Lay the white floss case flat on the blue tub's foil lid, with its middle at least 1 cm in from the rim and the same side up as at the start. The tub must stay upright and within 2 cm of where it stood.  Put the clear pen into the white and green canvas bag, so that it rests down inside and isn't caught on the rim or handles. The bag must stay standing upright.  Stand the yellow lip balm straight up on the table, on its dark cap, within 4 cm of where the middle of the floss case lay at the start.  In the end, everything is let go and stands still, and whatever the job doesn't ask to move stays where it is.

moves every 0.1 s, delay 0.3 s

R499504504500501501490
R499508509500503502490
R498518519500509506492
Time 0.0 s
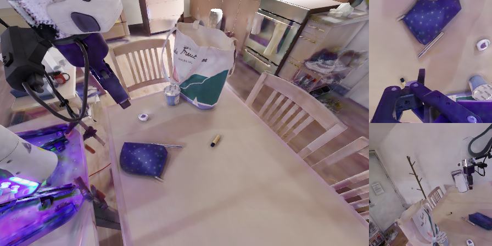C551 R457565323508599515438493578087e343468279

R497527529500515509500
R497542543499522513500
R497553552498527515500
R498563559497529517500
R500567562496530518500
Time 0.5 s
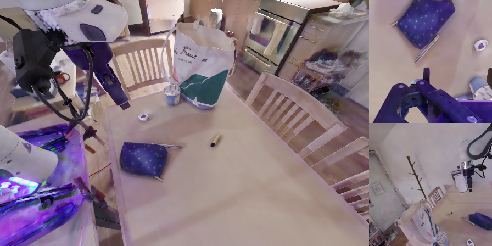C551 R455571329502599514447489584077e349466283

R502568563494530518500
R504569563493530518500
R505570564492530517500
R505571565492529517500
R504572563491528516500
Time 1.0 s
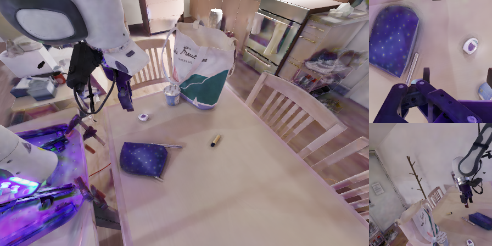C551 R451596351485598512487486598077e375463301

R503573561491527516500
R502568549492522512500
R501563539494518509500
R501548526496512506500
R501534517498508503500
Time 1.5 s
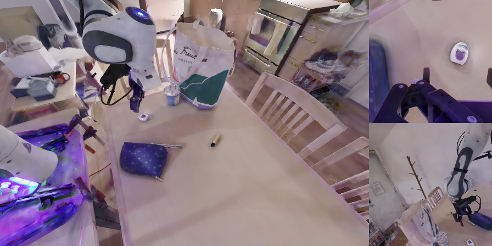C551 R449618369471595510517495599077e397469319

R503518511499505501500
R504507509500504500500
R504500509500503500500
R503498508500503500500
R502498508500503500500
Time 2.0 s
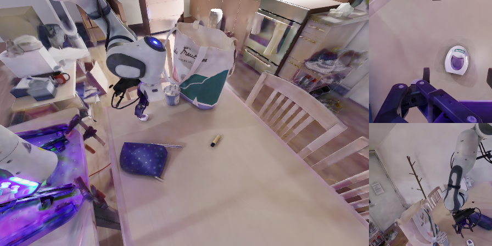C551 R448632373466594508524500597077e408477330

R501499507
R500499506
R500500504
hold
hold
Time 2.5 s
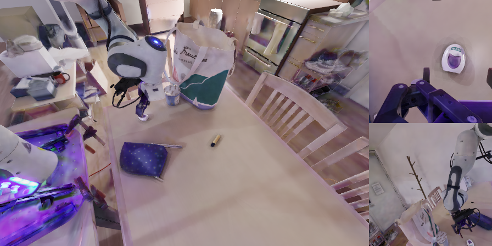C551 R449632375467594509526500597077e408478330

hold
hold
hold
hold
hold
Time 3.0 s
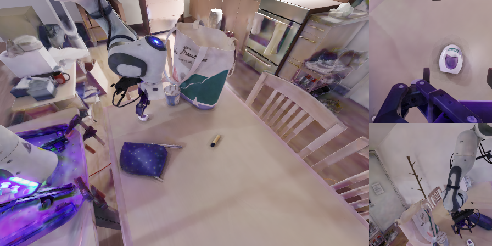C551 R449632376467594509527500596077e409478331

R498503500500503500500
R496506501500505500500
R493516502500507500500
R491524502500508499500
R490528501500507499500
R490527500500506499500
R493520498500504499500
R496515498500503499500
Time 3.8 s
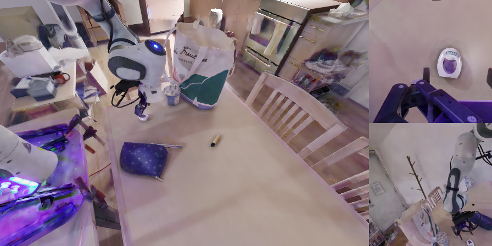C551 R447636377467593512535500594077e410480333

R499511497
R501510498
R501510498
R501511499
R502511499
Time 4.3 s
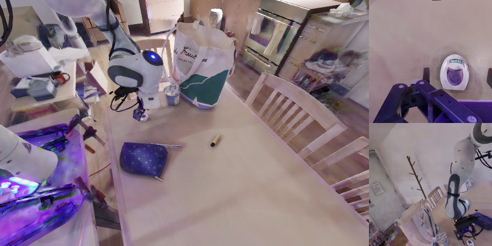C551 R444643377467593513539501592077e413484336

R502510500
R503507500
R503504499
R503502499502498498500
R503501499502498498500
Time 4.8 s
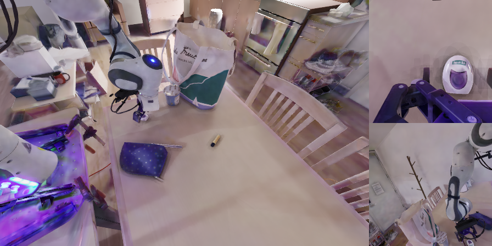C551 R444646377467593513540502592077e414485336

R502501499
R501501498
R500501498
R499500498
R498500499
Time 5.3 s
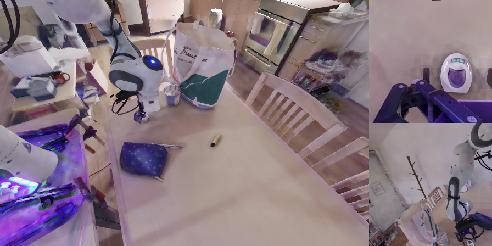C551 R445646378468594514539500592077e415486336

R498499499
R498499499
hold
hold
hold
hold
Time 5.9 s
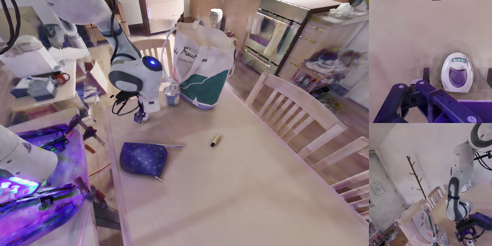C551 R445647377468594514538500592077e415486336

hold
R500498500500500500460
R500498500500500500460
R500498500500500500460
R500498500500500500460
R500498500500500500460
R500498500500500500460
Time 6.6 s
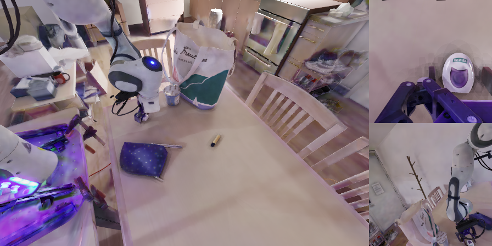C551 R445647377468594514538500592055e415486336

R500492500499500500460
R500487500499500500460
R499469499499501500460
R498454498
R497443496497507500490
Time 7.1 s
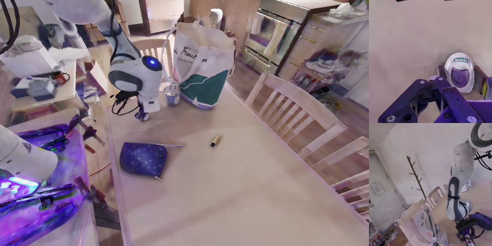C551 R445646378469594514538499592040e414484335

R496437495496511500490
R500444498495519500490
R503453502494525499490
R511465508494531499490
R517474514494535499490
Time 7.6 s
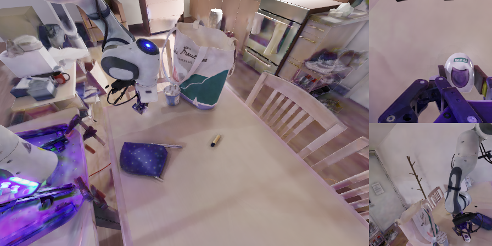C551 R448627379474595517549498587040e405476329

R525482520495537499490
R531487524496538498490
R535490529497539498490
R538492533499539499490
R539496535500539500490
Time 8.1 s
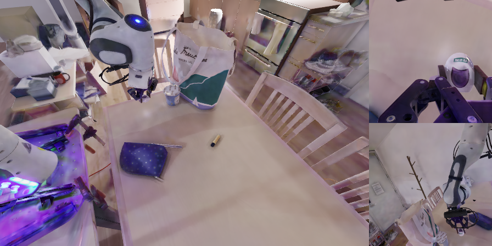C551 R454617385485596522580499559040e398471326

R541500536501539500490
R541507535502540501490
R541512534503539501490
R537517531503536501490
R534520528503532501490
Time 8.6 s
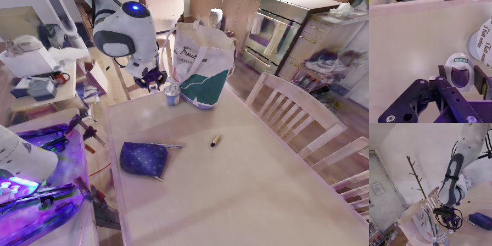C551 R466613396498596529599497516040e398473330

R528523523503526501490
R524524520502522501490
R520526517502517501490
R517527516502514501490
R513526514502510501490
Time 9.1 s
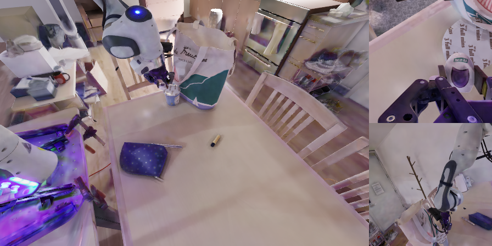C551 R474616402507594533599498484040e401477336

R511525512501507501490
R510521510501505501490
R510517509501503501490
R509512509
R509509508
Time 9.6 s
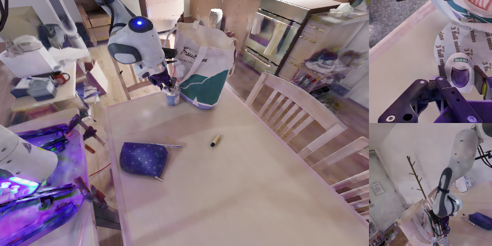C551 R476623404510594533596499473040e404481340

R508508508
R507508508
R507508507
R506508506
R505506504
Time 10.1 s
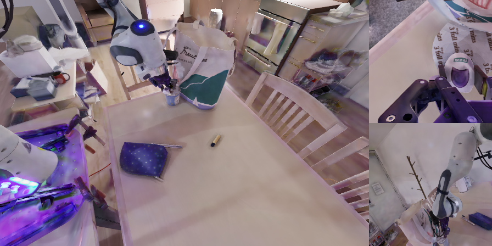C551 R477624405510594533596499472040e406483341

R503504502
R501503500
R500503499
R499503499
R499503499
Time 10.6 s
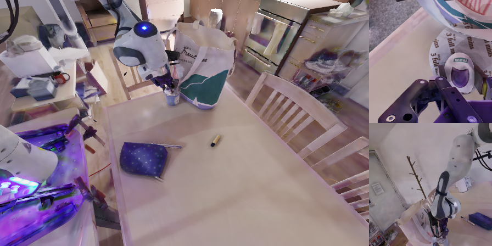C551 R478625406511593534596500471040e407484342

R499501499
R500498499
R500498499499500500528
R500497499499500500528
R500496499499500500528
R500495499499500500521
R499490498499500500512
R499486497
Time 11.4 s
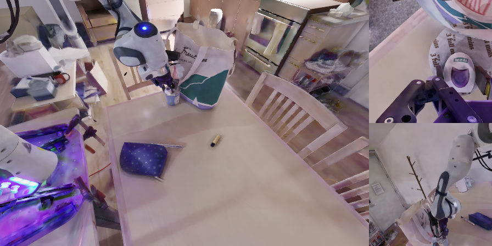C551 R478626406510594534596500471060e407484342

R498474494
R496462491
R497450479
R495444467499501503500
R501454446497502505483
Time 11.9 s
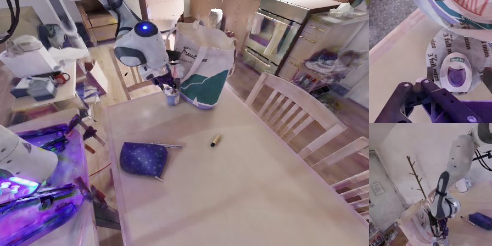C551 R480623406512594533596498471068e406483341

R507466429496502507483
R516484419494503508486
R524497416492503509500
R534506421490504510500
R542510429489504510500
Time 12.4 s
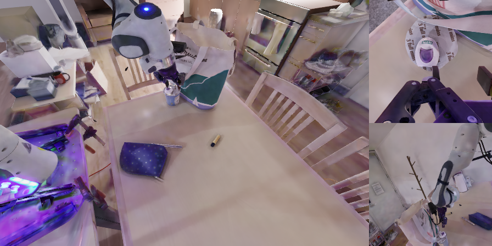C551 R488611390512595530595498469051e404477334

R554514442486505511500
R564517450483507512500
R573521459480509513500
R579523464477510513500
R579526468473512513500
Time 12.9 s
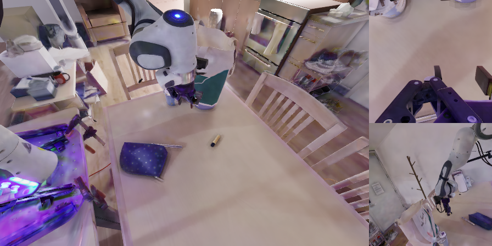C551 R508616362503599515593503462051e414485332

R573526472471512512500
R556520480476509509500
R547517488477507506500
R537512492478507505500
R522511490482506504500
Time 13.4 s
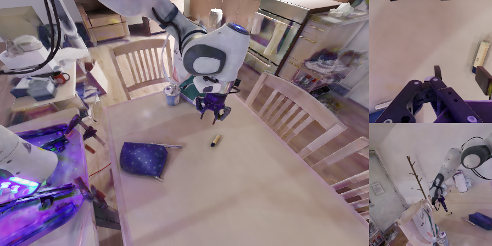C551 R528626350488599492587507450051e429505338

R515511489486505502500
R509505489490503501500
R506495489492503501500
R505487490493502500500
R504482491494502500500
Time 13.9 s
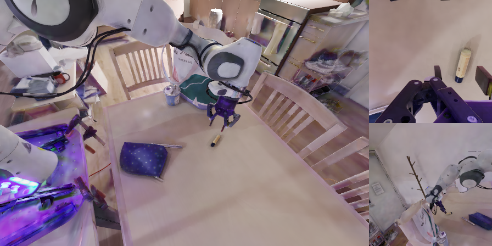C551 R535636350483596478584503446051e438526340

R502482492495502500500
R501483491495502501500
R500486493496502501500
R500490495497501500500
R499496498
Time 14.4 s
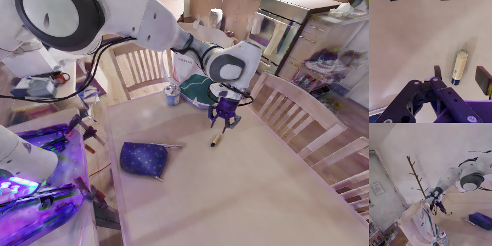C551 R537634349482595475584501445051e439529340

R498499499
R497500500
R497500501
R497500501
R497500501
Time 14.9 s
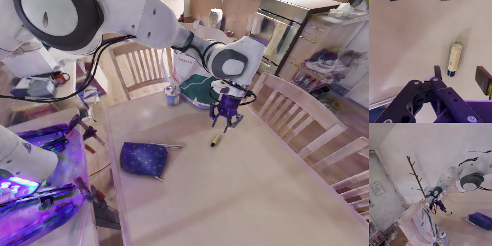C551 R537632348482595473583500444051e439529339

R497500500
R498500500
hold
hold
R500498499
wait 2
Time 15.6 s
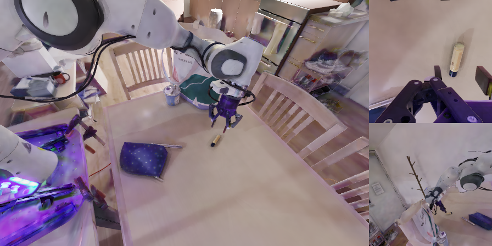C551 R536633348482594473583500445051e439529340

hold
hold
hold
R502502501
R502501501
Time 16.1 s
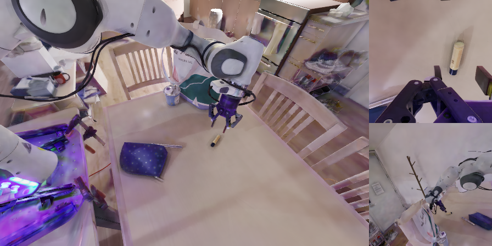C551 R536632348482594473583500444051e439528340

R502507497500501500500
R501513493500503500500
R500523489500503500500
R501529488501503500500
R502532489501503499500
R502531492501503499500
R502527496502503500500
R503519501502502500500
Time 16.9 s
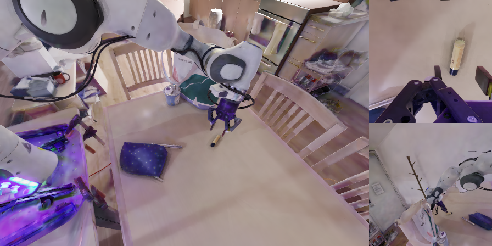C551 R535638343481594472582499443051e439529340

R504517504503502500500
R505516505503502499500
R505517506503502499500
R505518505503502499500
R504519505503502500500
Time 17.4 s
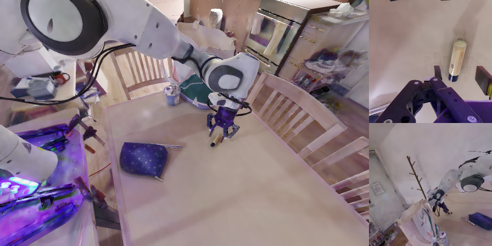C551 R535642341481594471582499442051e439532339

R505518505503502500500
R505515506504502500500
R507512506504502500500
R507510507504502499500
R507509507503501499500
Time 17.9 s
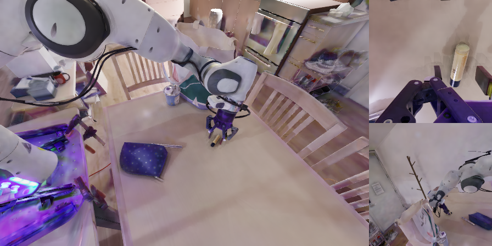C551 R534646341481594471581499442051e440533339

R506509507503501500500
R506509507503501500500
R506507506
R506504505
R504501504
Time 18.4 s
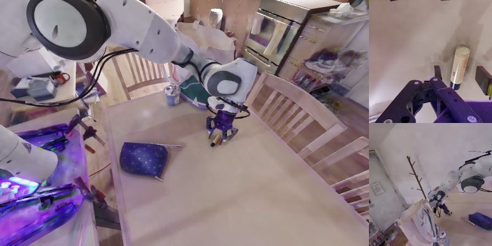C551 R534647341481594472581499441051e440534339

R502501503
R499501502
R498501502
R497501501
R497501501
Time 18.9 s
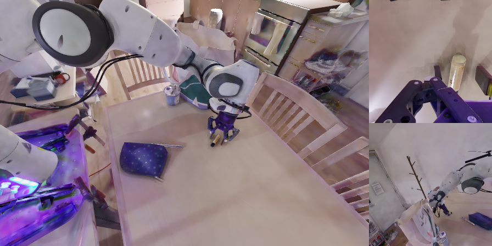C551 R537648342481595474581500441051e441536337

R497501501
R497501501500500501460
R497500501500500501460
R496500501500500501460
R495501501500500501461
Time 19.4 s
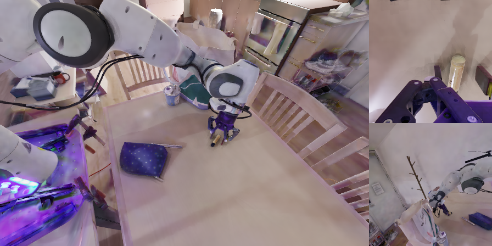C551 R537648342481595474581500441049e441537337

R494501500499500501471
R494501499499500501480
R494495499499500502484
R494489499500500502484
R491475500502496505484
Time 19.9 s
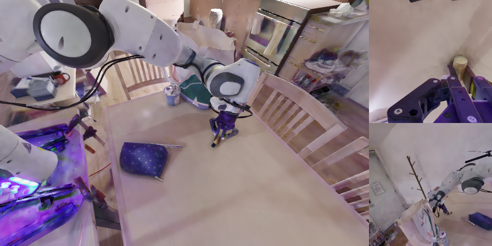C551 R537647342482595475581499441015e441536337

R490461501505493508490
R483452505510486513490
R477448507515481516490
R468453510519478519490
R460461511521476520490
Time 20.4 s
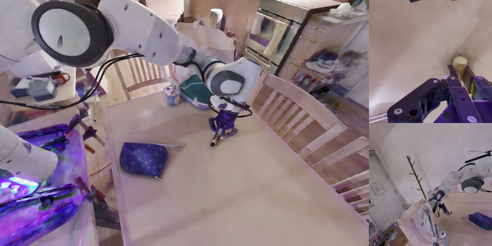C551 R535643343478594476583505444015e441534336

R451469513523475520490
R445475515524475519490
R439477517525475519490
R435478517526475518490
R433478517527476517490
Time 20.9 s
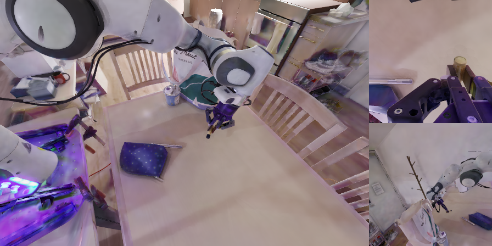C551 R525633348462592490590535473015e442526332

R431478516528476516490
R430478516529477515490
R428478515530478515490
R427479515530479514490
R427479515531480513490
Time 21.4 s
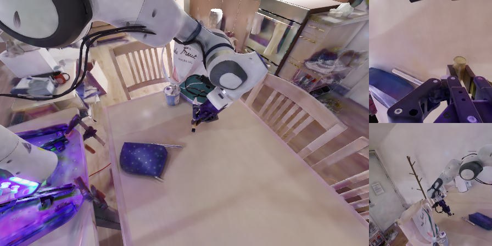C551 R504630358443582506581556517015e440517329

R427480515532480511490
R427480514532481510490
R427481513533482509490
R426481513533483509490
R427483512534485508490
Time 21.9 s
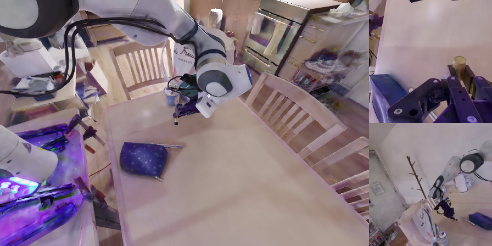C551 R482628367428566520564552557015e439511326

R427485512534486508490
R429489511534487507490
R430493510534488506490
R439501507530490505490
R448508504527492504490
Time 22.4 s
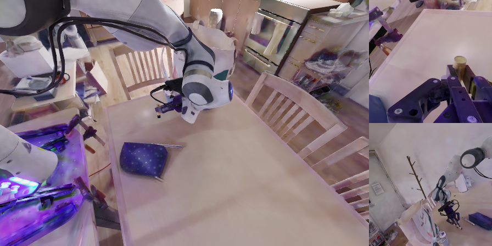C551 R463626374418549530548530582015e439508323

R462516501520494502490
R472522498514496501490
R481523496509497500490
R487523496505498499490
R492521497503498499490
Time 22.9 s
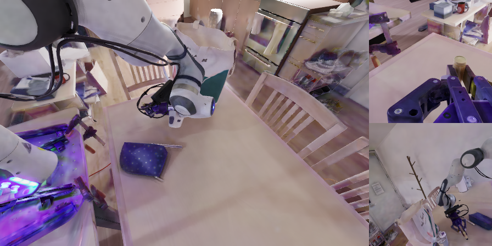C551 R447629378413533536540505592015e441511321

R495519497
R496516498
R496514497
R495511496
R495510496
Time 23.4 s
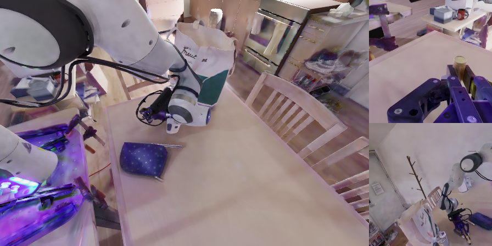C551 R445636378412530537539501592015e444517320

R495507496499499497490
R495506496499499497490
R495506495499499497490
R495506495499499497490
R495506495499498497490
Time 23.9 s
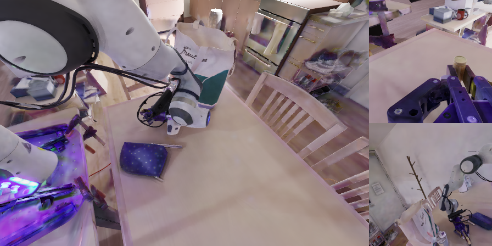C551 R445637379412529537539500592015e444519321

R495506495499498497490
R495506495
R495506495
R496503497
R498501498
R498501498498499498536
R498501498498499498536
R498501498498499498536
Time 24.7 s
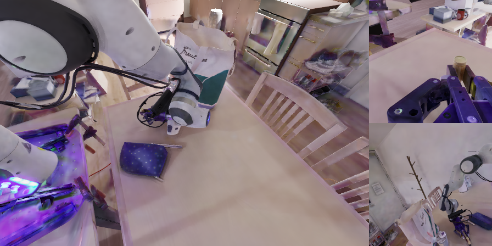C551 R445637379412529537539499592015e444519321

R496498497499498499527
R495497497499498500518
R495497497499498500509
R496497496
R497497496
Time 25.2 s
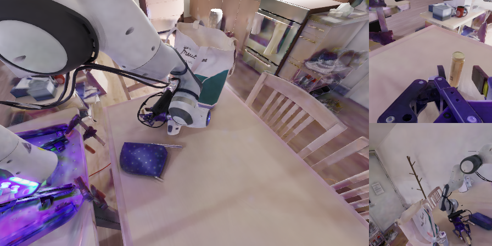C551 R445638379413531537539499592051e444519321

R499497495
R500497496
R500498497
R500499499
hold
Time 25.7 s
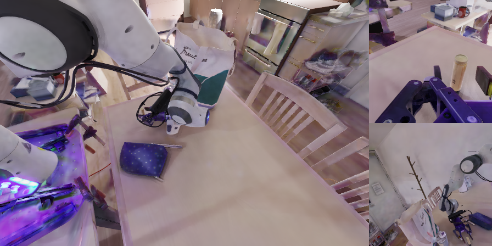C551 R445638378412531536538500592052e444518321

R499500500
hold
R503497499
R506495498
R515487494503499498500
R523479491506498497500
R529474488512495494500
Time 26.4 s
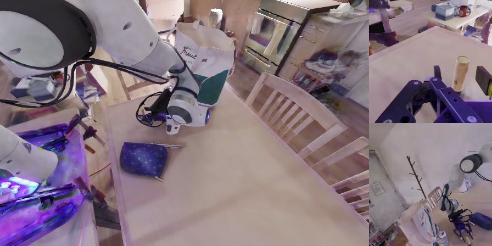C551 R445637378412532536538500593052e443517321

R533470486518493492500
R533473484523490490500
R531477484527489489500
R527483486529487488494
R525487487530486488494
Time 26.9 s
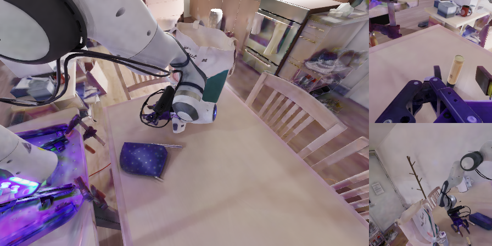C551 R454630372414537534529480594052e443514318

R523489487530486487495
R523490487531485487500
R522491487531485487500
R523491487531485488500
R522492486531484488500
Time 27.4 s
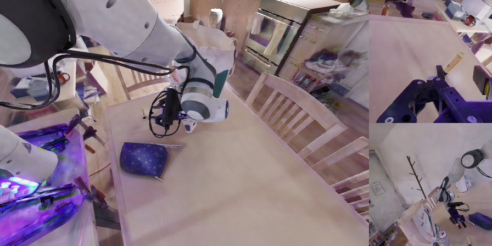C551 R462627367415541532507448585045e443512313

R523493486530484488500
R523494486530483488500
R523495486530483488500
R523496486531483488500
R523498486531483489500
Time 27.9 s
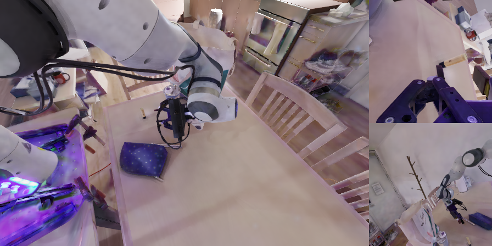C551 R469625360417547529476421557045e444512308

R524498485531483489500
R524499485531482489500
R524500486531482489500
R524500486530482489500
R525501486530481490500
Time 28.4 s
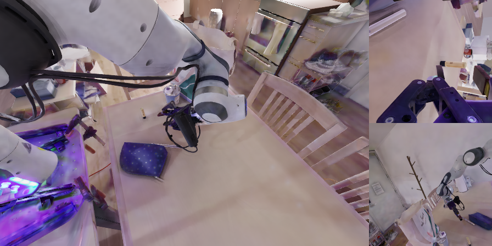C551 R475624353419552527452414519045e445513304

R525500486530481490500
R526501486530480490500
R526501486530481490500
R526501486530480490500
R525501485530480490500
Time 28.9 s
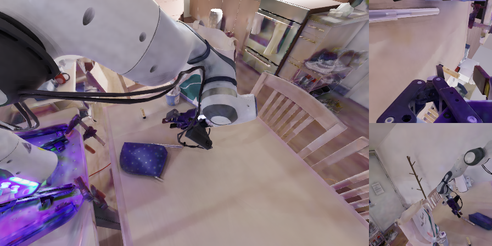C551 R482624347421556523439424476045e446515300

R525501485530480491500
R525501485530480491500
R525502485530479491500
R525503485530479491500
R524504485530479491500
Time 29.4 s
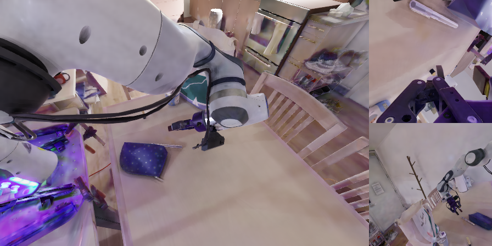C551 R489624340423560520442448437045e447518296

R523505485530479492500
R521508487528480492500
R519511488527480493500
R514516492523484494500
R510520495520487496500
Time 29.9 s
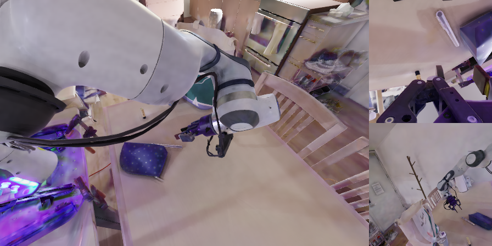C551 R495625334426564517461479411045e448522294

R506521498515492498500
R504522501511496499500
R506517502508500499500
R508512503506502499500e502519488
R509508502505503499500e502516489
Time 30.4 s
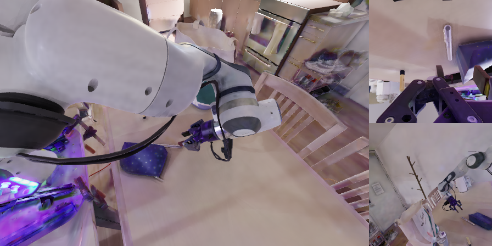C551 R495630332425565515475495403045e448525292

R510505502505503499500
R510504502504504499500
R510504502504504499500
R508505502503503500500
R506504501502503500500
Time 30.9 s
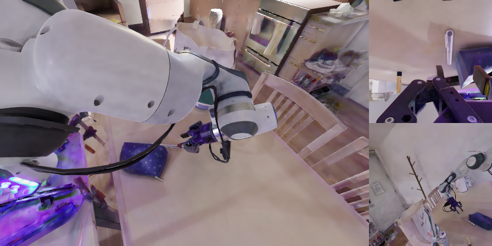C551 R495632332425565516477497403045e449527291

R503503501
R501501502
R500499502
R499498501
R499497500
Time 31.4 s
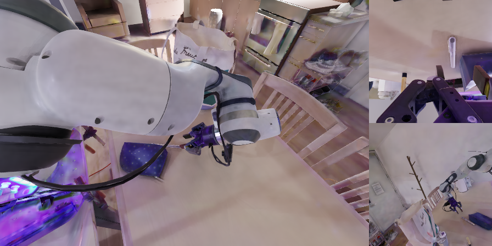C551 R497634332426564521473501404045e449530289

R498498499
R498498499
R498498499
R498498499
R498498498
R499498498
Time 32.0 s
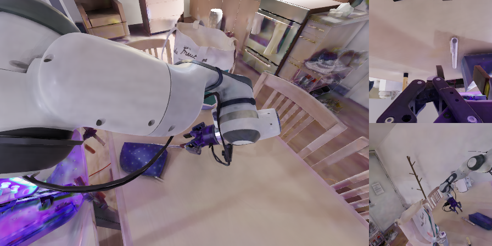C551 R497634333426564521473501404045e449530289

R499498498
R499498498
R499498498
R498499498
R498499498
R497499498
R498500499
R498500500
hold
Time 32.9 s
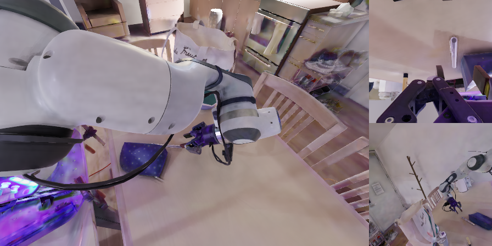C551 R497633333426565520473500404045e449530290

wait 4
R496504501
R492508502501499500500
R489517503
R489523504
R492526504
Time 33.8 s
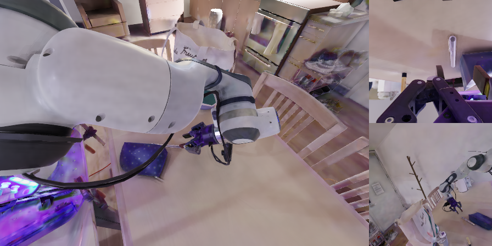C551 R496634333426564519474499403045e449530290

R494525504
R497522504e500512490
R500518504502500497500e500513489
R502517505502500498500
R504516507503502498500
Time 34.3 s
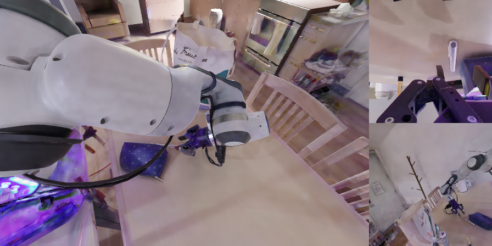C551 R491639333424563518475497403045e449530289

R505517508503503498500
R505518509503503498500
R506519508502503498500
R506516508502503498500
R507513508502503498500e501517492
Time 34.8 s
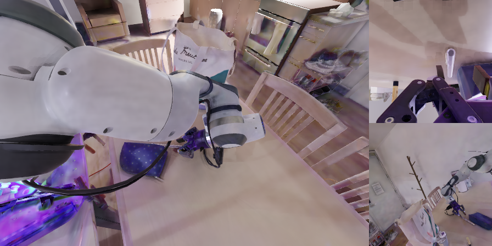C551 R490642332424563516477498403045e449532288

R508510508502503498500e500515492
R509509508502503498500
R508508508503503498500
R508508508503503498500
R508508507502503499500
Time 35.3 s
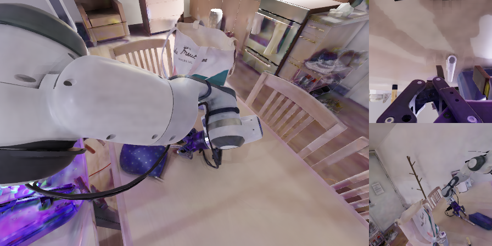C551 R489644332424564516478498403045e449534287

R506506505501503499500
R504504503
R502502502
hold
hold
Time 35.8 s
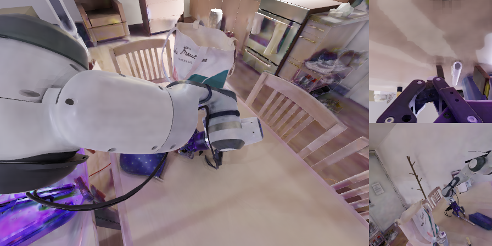C551 R491646334426564519475500403045e449536286

hold
hold
R500500499500499500460
R500500499500499500460
R499500500500499500460
R499500500500499500467
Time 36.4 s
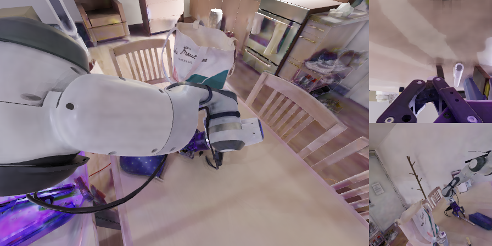C551 R491646334426564520474500403038e449536286

R499501500500499500476
R499500500500499500486
R499495499500499500490
R499489499500500500490e498495492
R499473498500500499490e495480486
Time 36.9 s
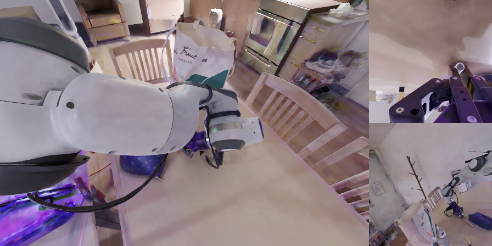C551 R491646335426564519475500403011e449536286

R499457499500501498490
R498434501499502494490
R496416500498503490490
R493404504496503486490
R489399507495504484490
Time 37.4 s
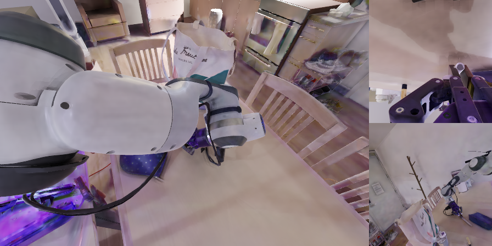C551 R493640337428566521474502403011e447530284

R484401512495505483490
R481406514495505483490
R481411516494506483490e440406510
R482415517494507484490e437413518
R486418520494507483490
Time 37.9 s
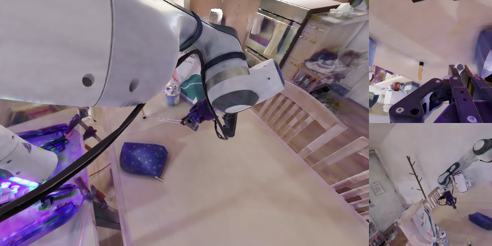C551 R498603346446581524471509405011e436503280

R489420522494507483490
R493422526495508482490
R497425528495509482490
R502430532495509481490
R506434536496509481490
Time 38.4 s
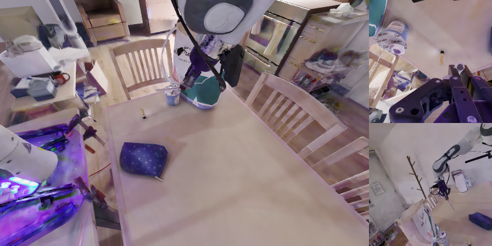C551 R498571360467591526468515407011e420481286

R511440542496509481490
R516443547497510481490
R523448554498510481490
R529452558499510481490
R535459561499509481490
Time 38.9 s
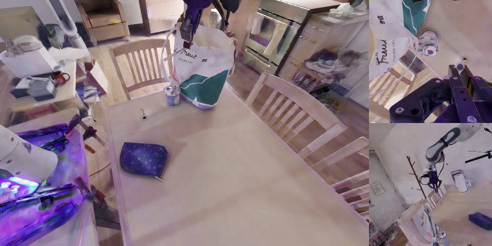C551 R503549376490596526465521409011e409472295

R540464563500509482490
R545473567502509483490
R549480570503508484490e538530539
R552494567504508486490
R553505564504507487490
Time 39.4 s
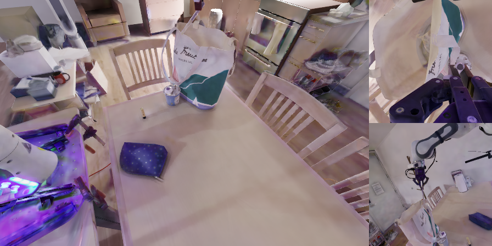C551 R515531404522595524465531412011e413475307

R548517550503506491490
R543525536503505495490
R535523521503504498490
R528517511502504499490
R520506503502504500490
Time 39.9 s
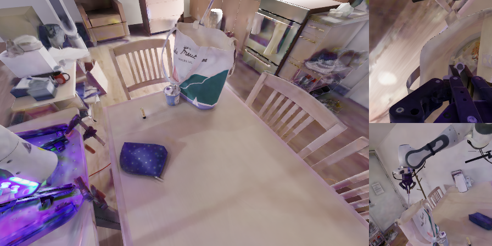C551 R528533424536590525466538414011e422484318

R513499500501504500490
R508495498501503500490
R506495496500503500490
R505496495
R504498495
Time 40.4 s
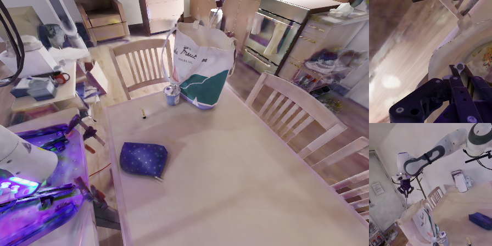C551 R534538428537589527466540415011e428491323

R503499495
R501501496
R500501497
hold
hold
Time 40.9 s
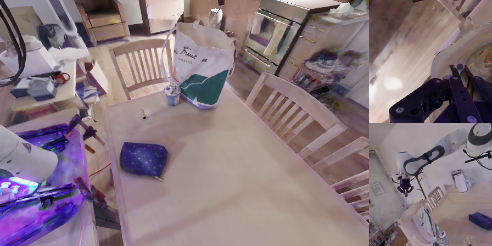C551 R535537427538589526464540416011e428491324

hold
hold
hold
R499504501
R499508501
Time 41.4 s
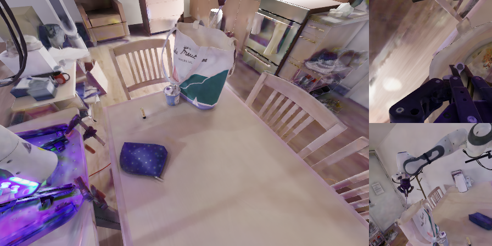C551 R535538427537589525463539416011e428492324

R498520503498499500490
R497530505
R495542508496499500490
R494549510496499500490
R494553513496499500490
R494553514497499500490
R495552515497499499490
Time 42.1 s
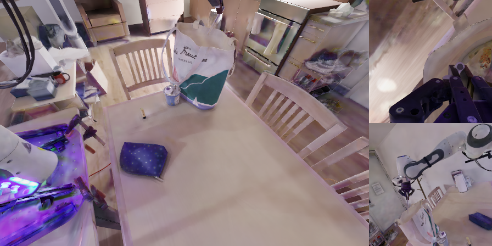C551 R534550428536591520463533413011e430495327

R496551515498499499490
R496551515498499499490
R497550515498499499490
R498550515498499499490
R499549516498500500490
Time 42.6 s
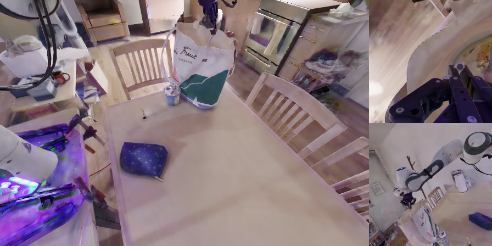C551 R531569432535593514463527411011e432501332

R499549516498500500490
R499549515498500500490
R499549512498500500490
R498549510498500500490
R499542507e500520514
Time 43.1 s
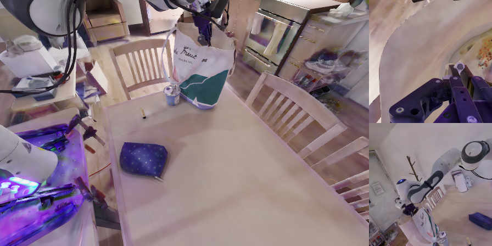C551 R528588436533594507463521410011e433510338

R499535505499499499490e499515511
R499526503
R498521503501500500490
R499516502
R499514501
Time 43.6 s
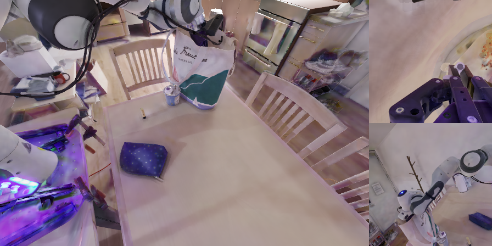C551 R527605436534594501463515408011e433517343

R500510502503500501490
R500508502503499500490
R500505502503499500490
R500503503503499500490
R500502503503499500490
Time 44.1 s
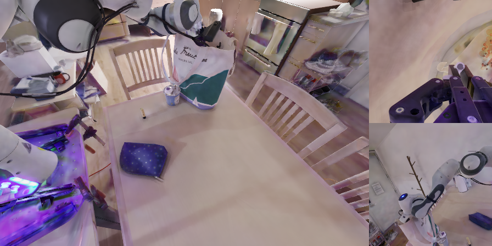C551 R526609436533594500462513408011e433519344

R500502503503499500490
R500502503503499500490
R500502503503499500490
R500502502
R499503501
R498502499
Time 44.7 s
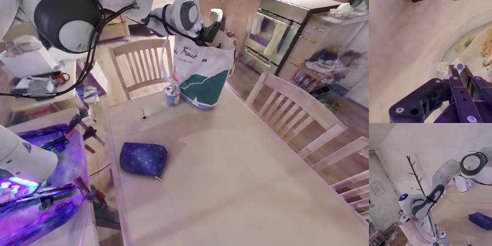C551 R526610436534594501462514408011e433519344

R497501499
R498500498
R498499498
R498498499
R498497499
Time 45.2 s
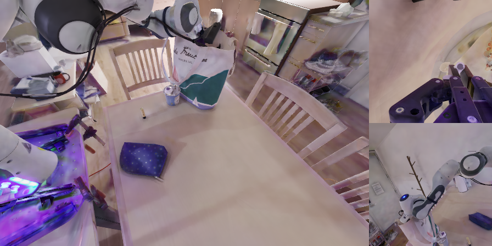C551 R526611437534594503463516408011e434520344

R498497500
R498497500
R498497499
R499498499
hold
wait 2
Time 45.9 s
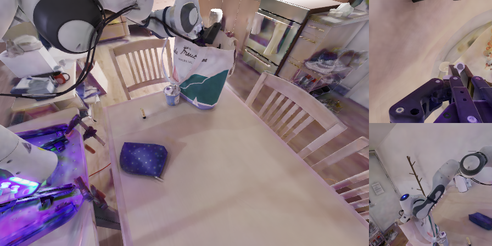C551 R526610437533594503463516409011e434519343

hold
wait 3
R500500501500500500514
R500500500500500500513
R500500500500500500513
R500500500500500500505
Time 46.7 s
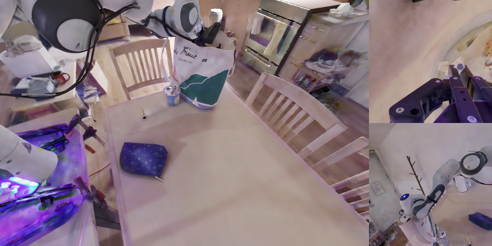C551 R526610436533594503463516409011e434519343

R501497501
R501495502
R503487503501500500500
R505479504502500500500
R508468504503500500500
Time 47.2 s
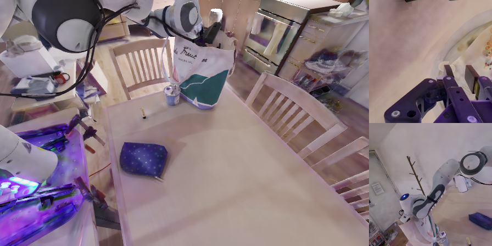C551 R526610437533594503463516409024e434518343

R510459503503500499500
R511450499504500499500
R510444496504500499500
R508441491504499500500
R506441487504499500500
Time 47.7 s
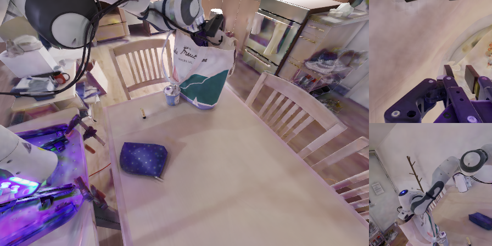C551 R529597439535593509463522410024e433513340

R504442483503499500500
R502443481503499500500
R500444480503499500500
R500444480503500500500
R500444480503500500540
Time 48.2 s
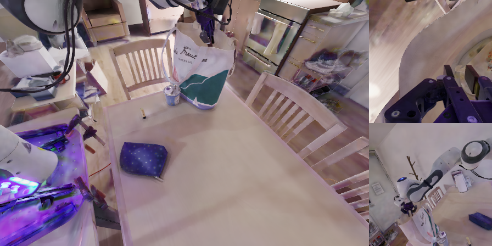C551 R533574436536592517464530412024e432504334

R500443481503500500540
R501445483503499500540e487475488
R501447485503499500540
R501460488502499500540
R502471489500500499534
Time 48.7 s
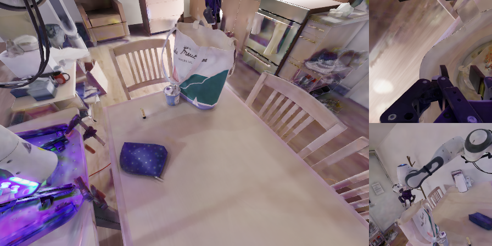C551 R534553431537590523464536414045e429496329

R502485492499500500525
R502495494499500500515
R502500495499500501506
R503502495
R503501496
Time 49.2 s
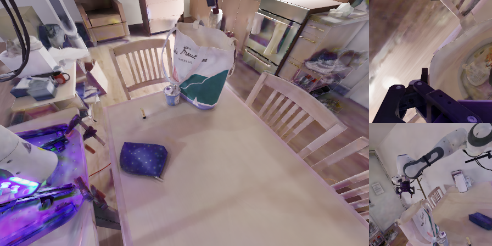C551 R534541429538589526466540415088e426491326

R503501496
R503501497
R503500498
R503499499
R502498500
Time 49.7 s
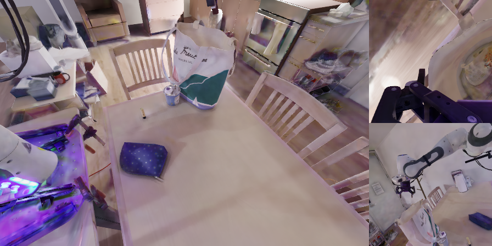C551 R534542428537589525465539415088e426491326

R501498501
R501499502
R500499502
R500500502
R500501502
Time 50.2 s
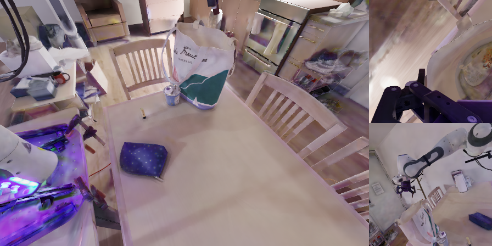C551 R534542428537589525465538415088e426491326

hold
hold
hold
hold
hold
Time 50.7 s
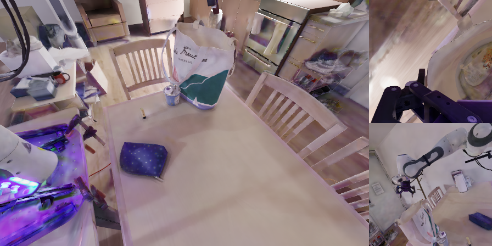C551 R534542428537589525465538414088e426491326

hold
hold
hold
hold
hold
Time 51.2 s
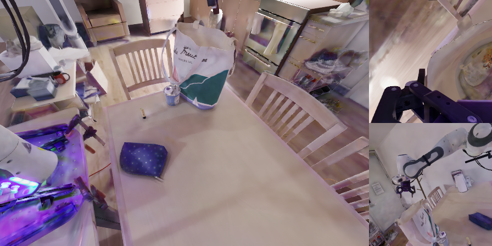C551 R534542428537589525465538414088e426491326

hold
hold
hold
hold
hold
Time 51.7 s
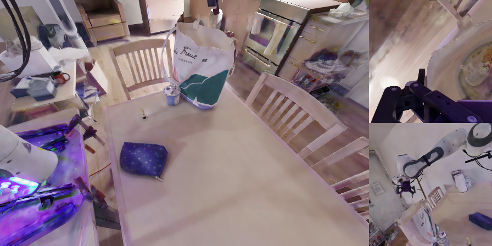C551 R534542428537589525465538414088e426491326

done
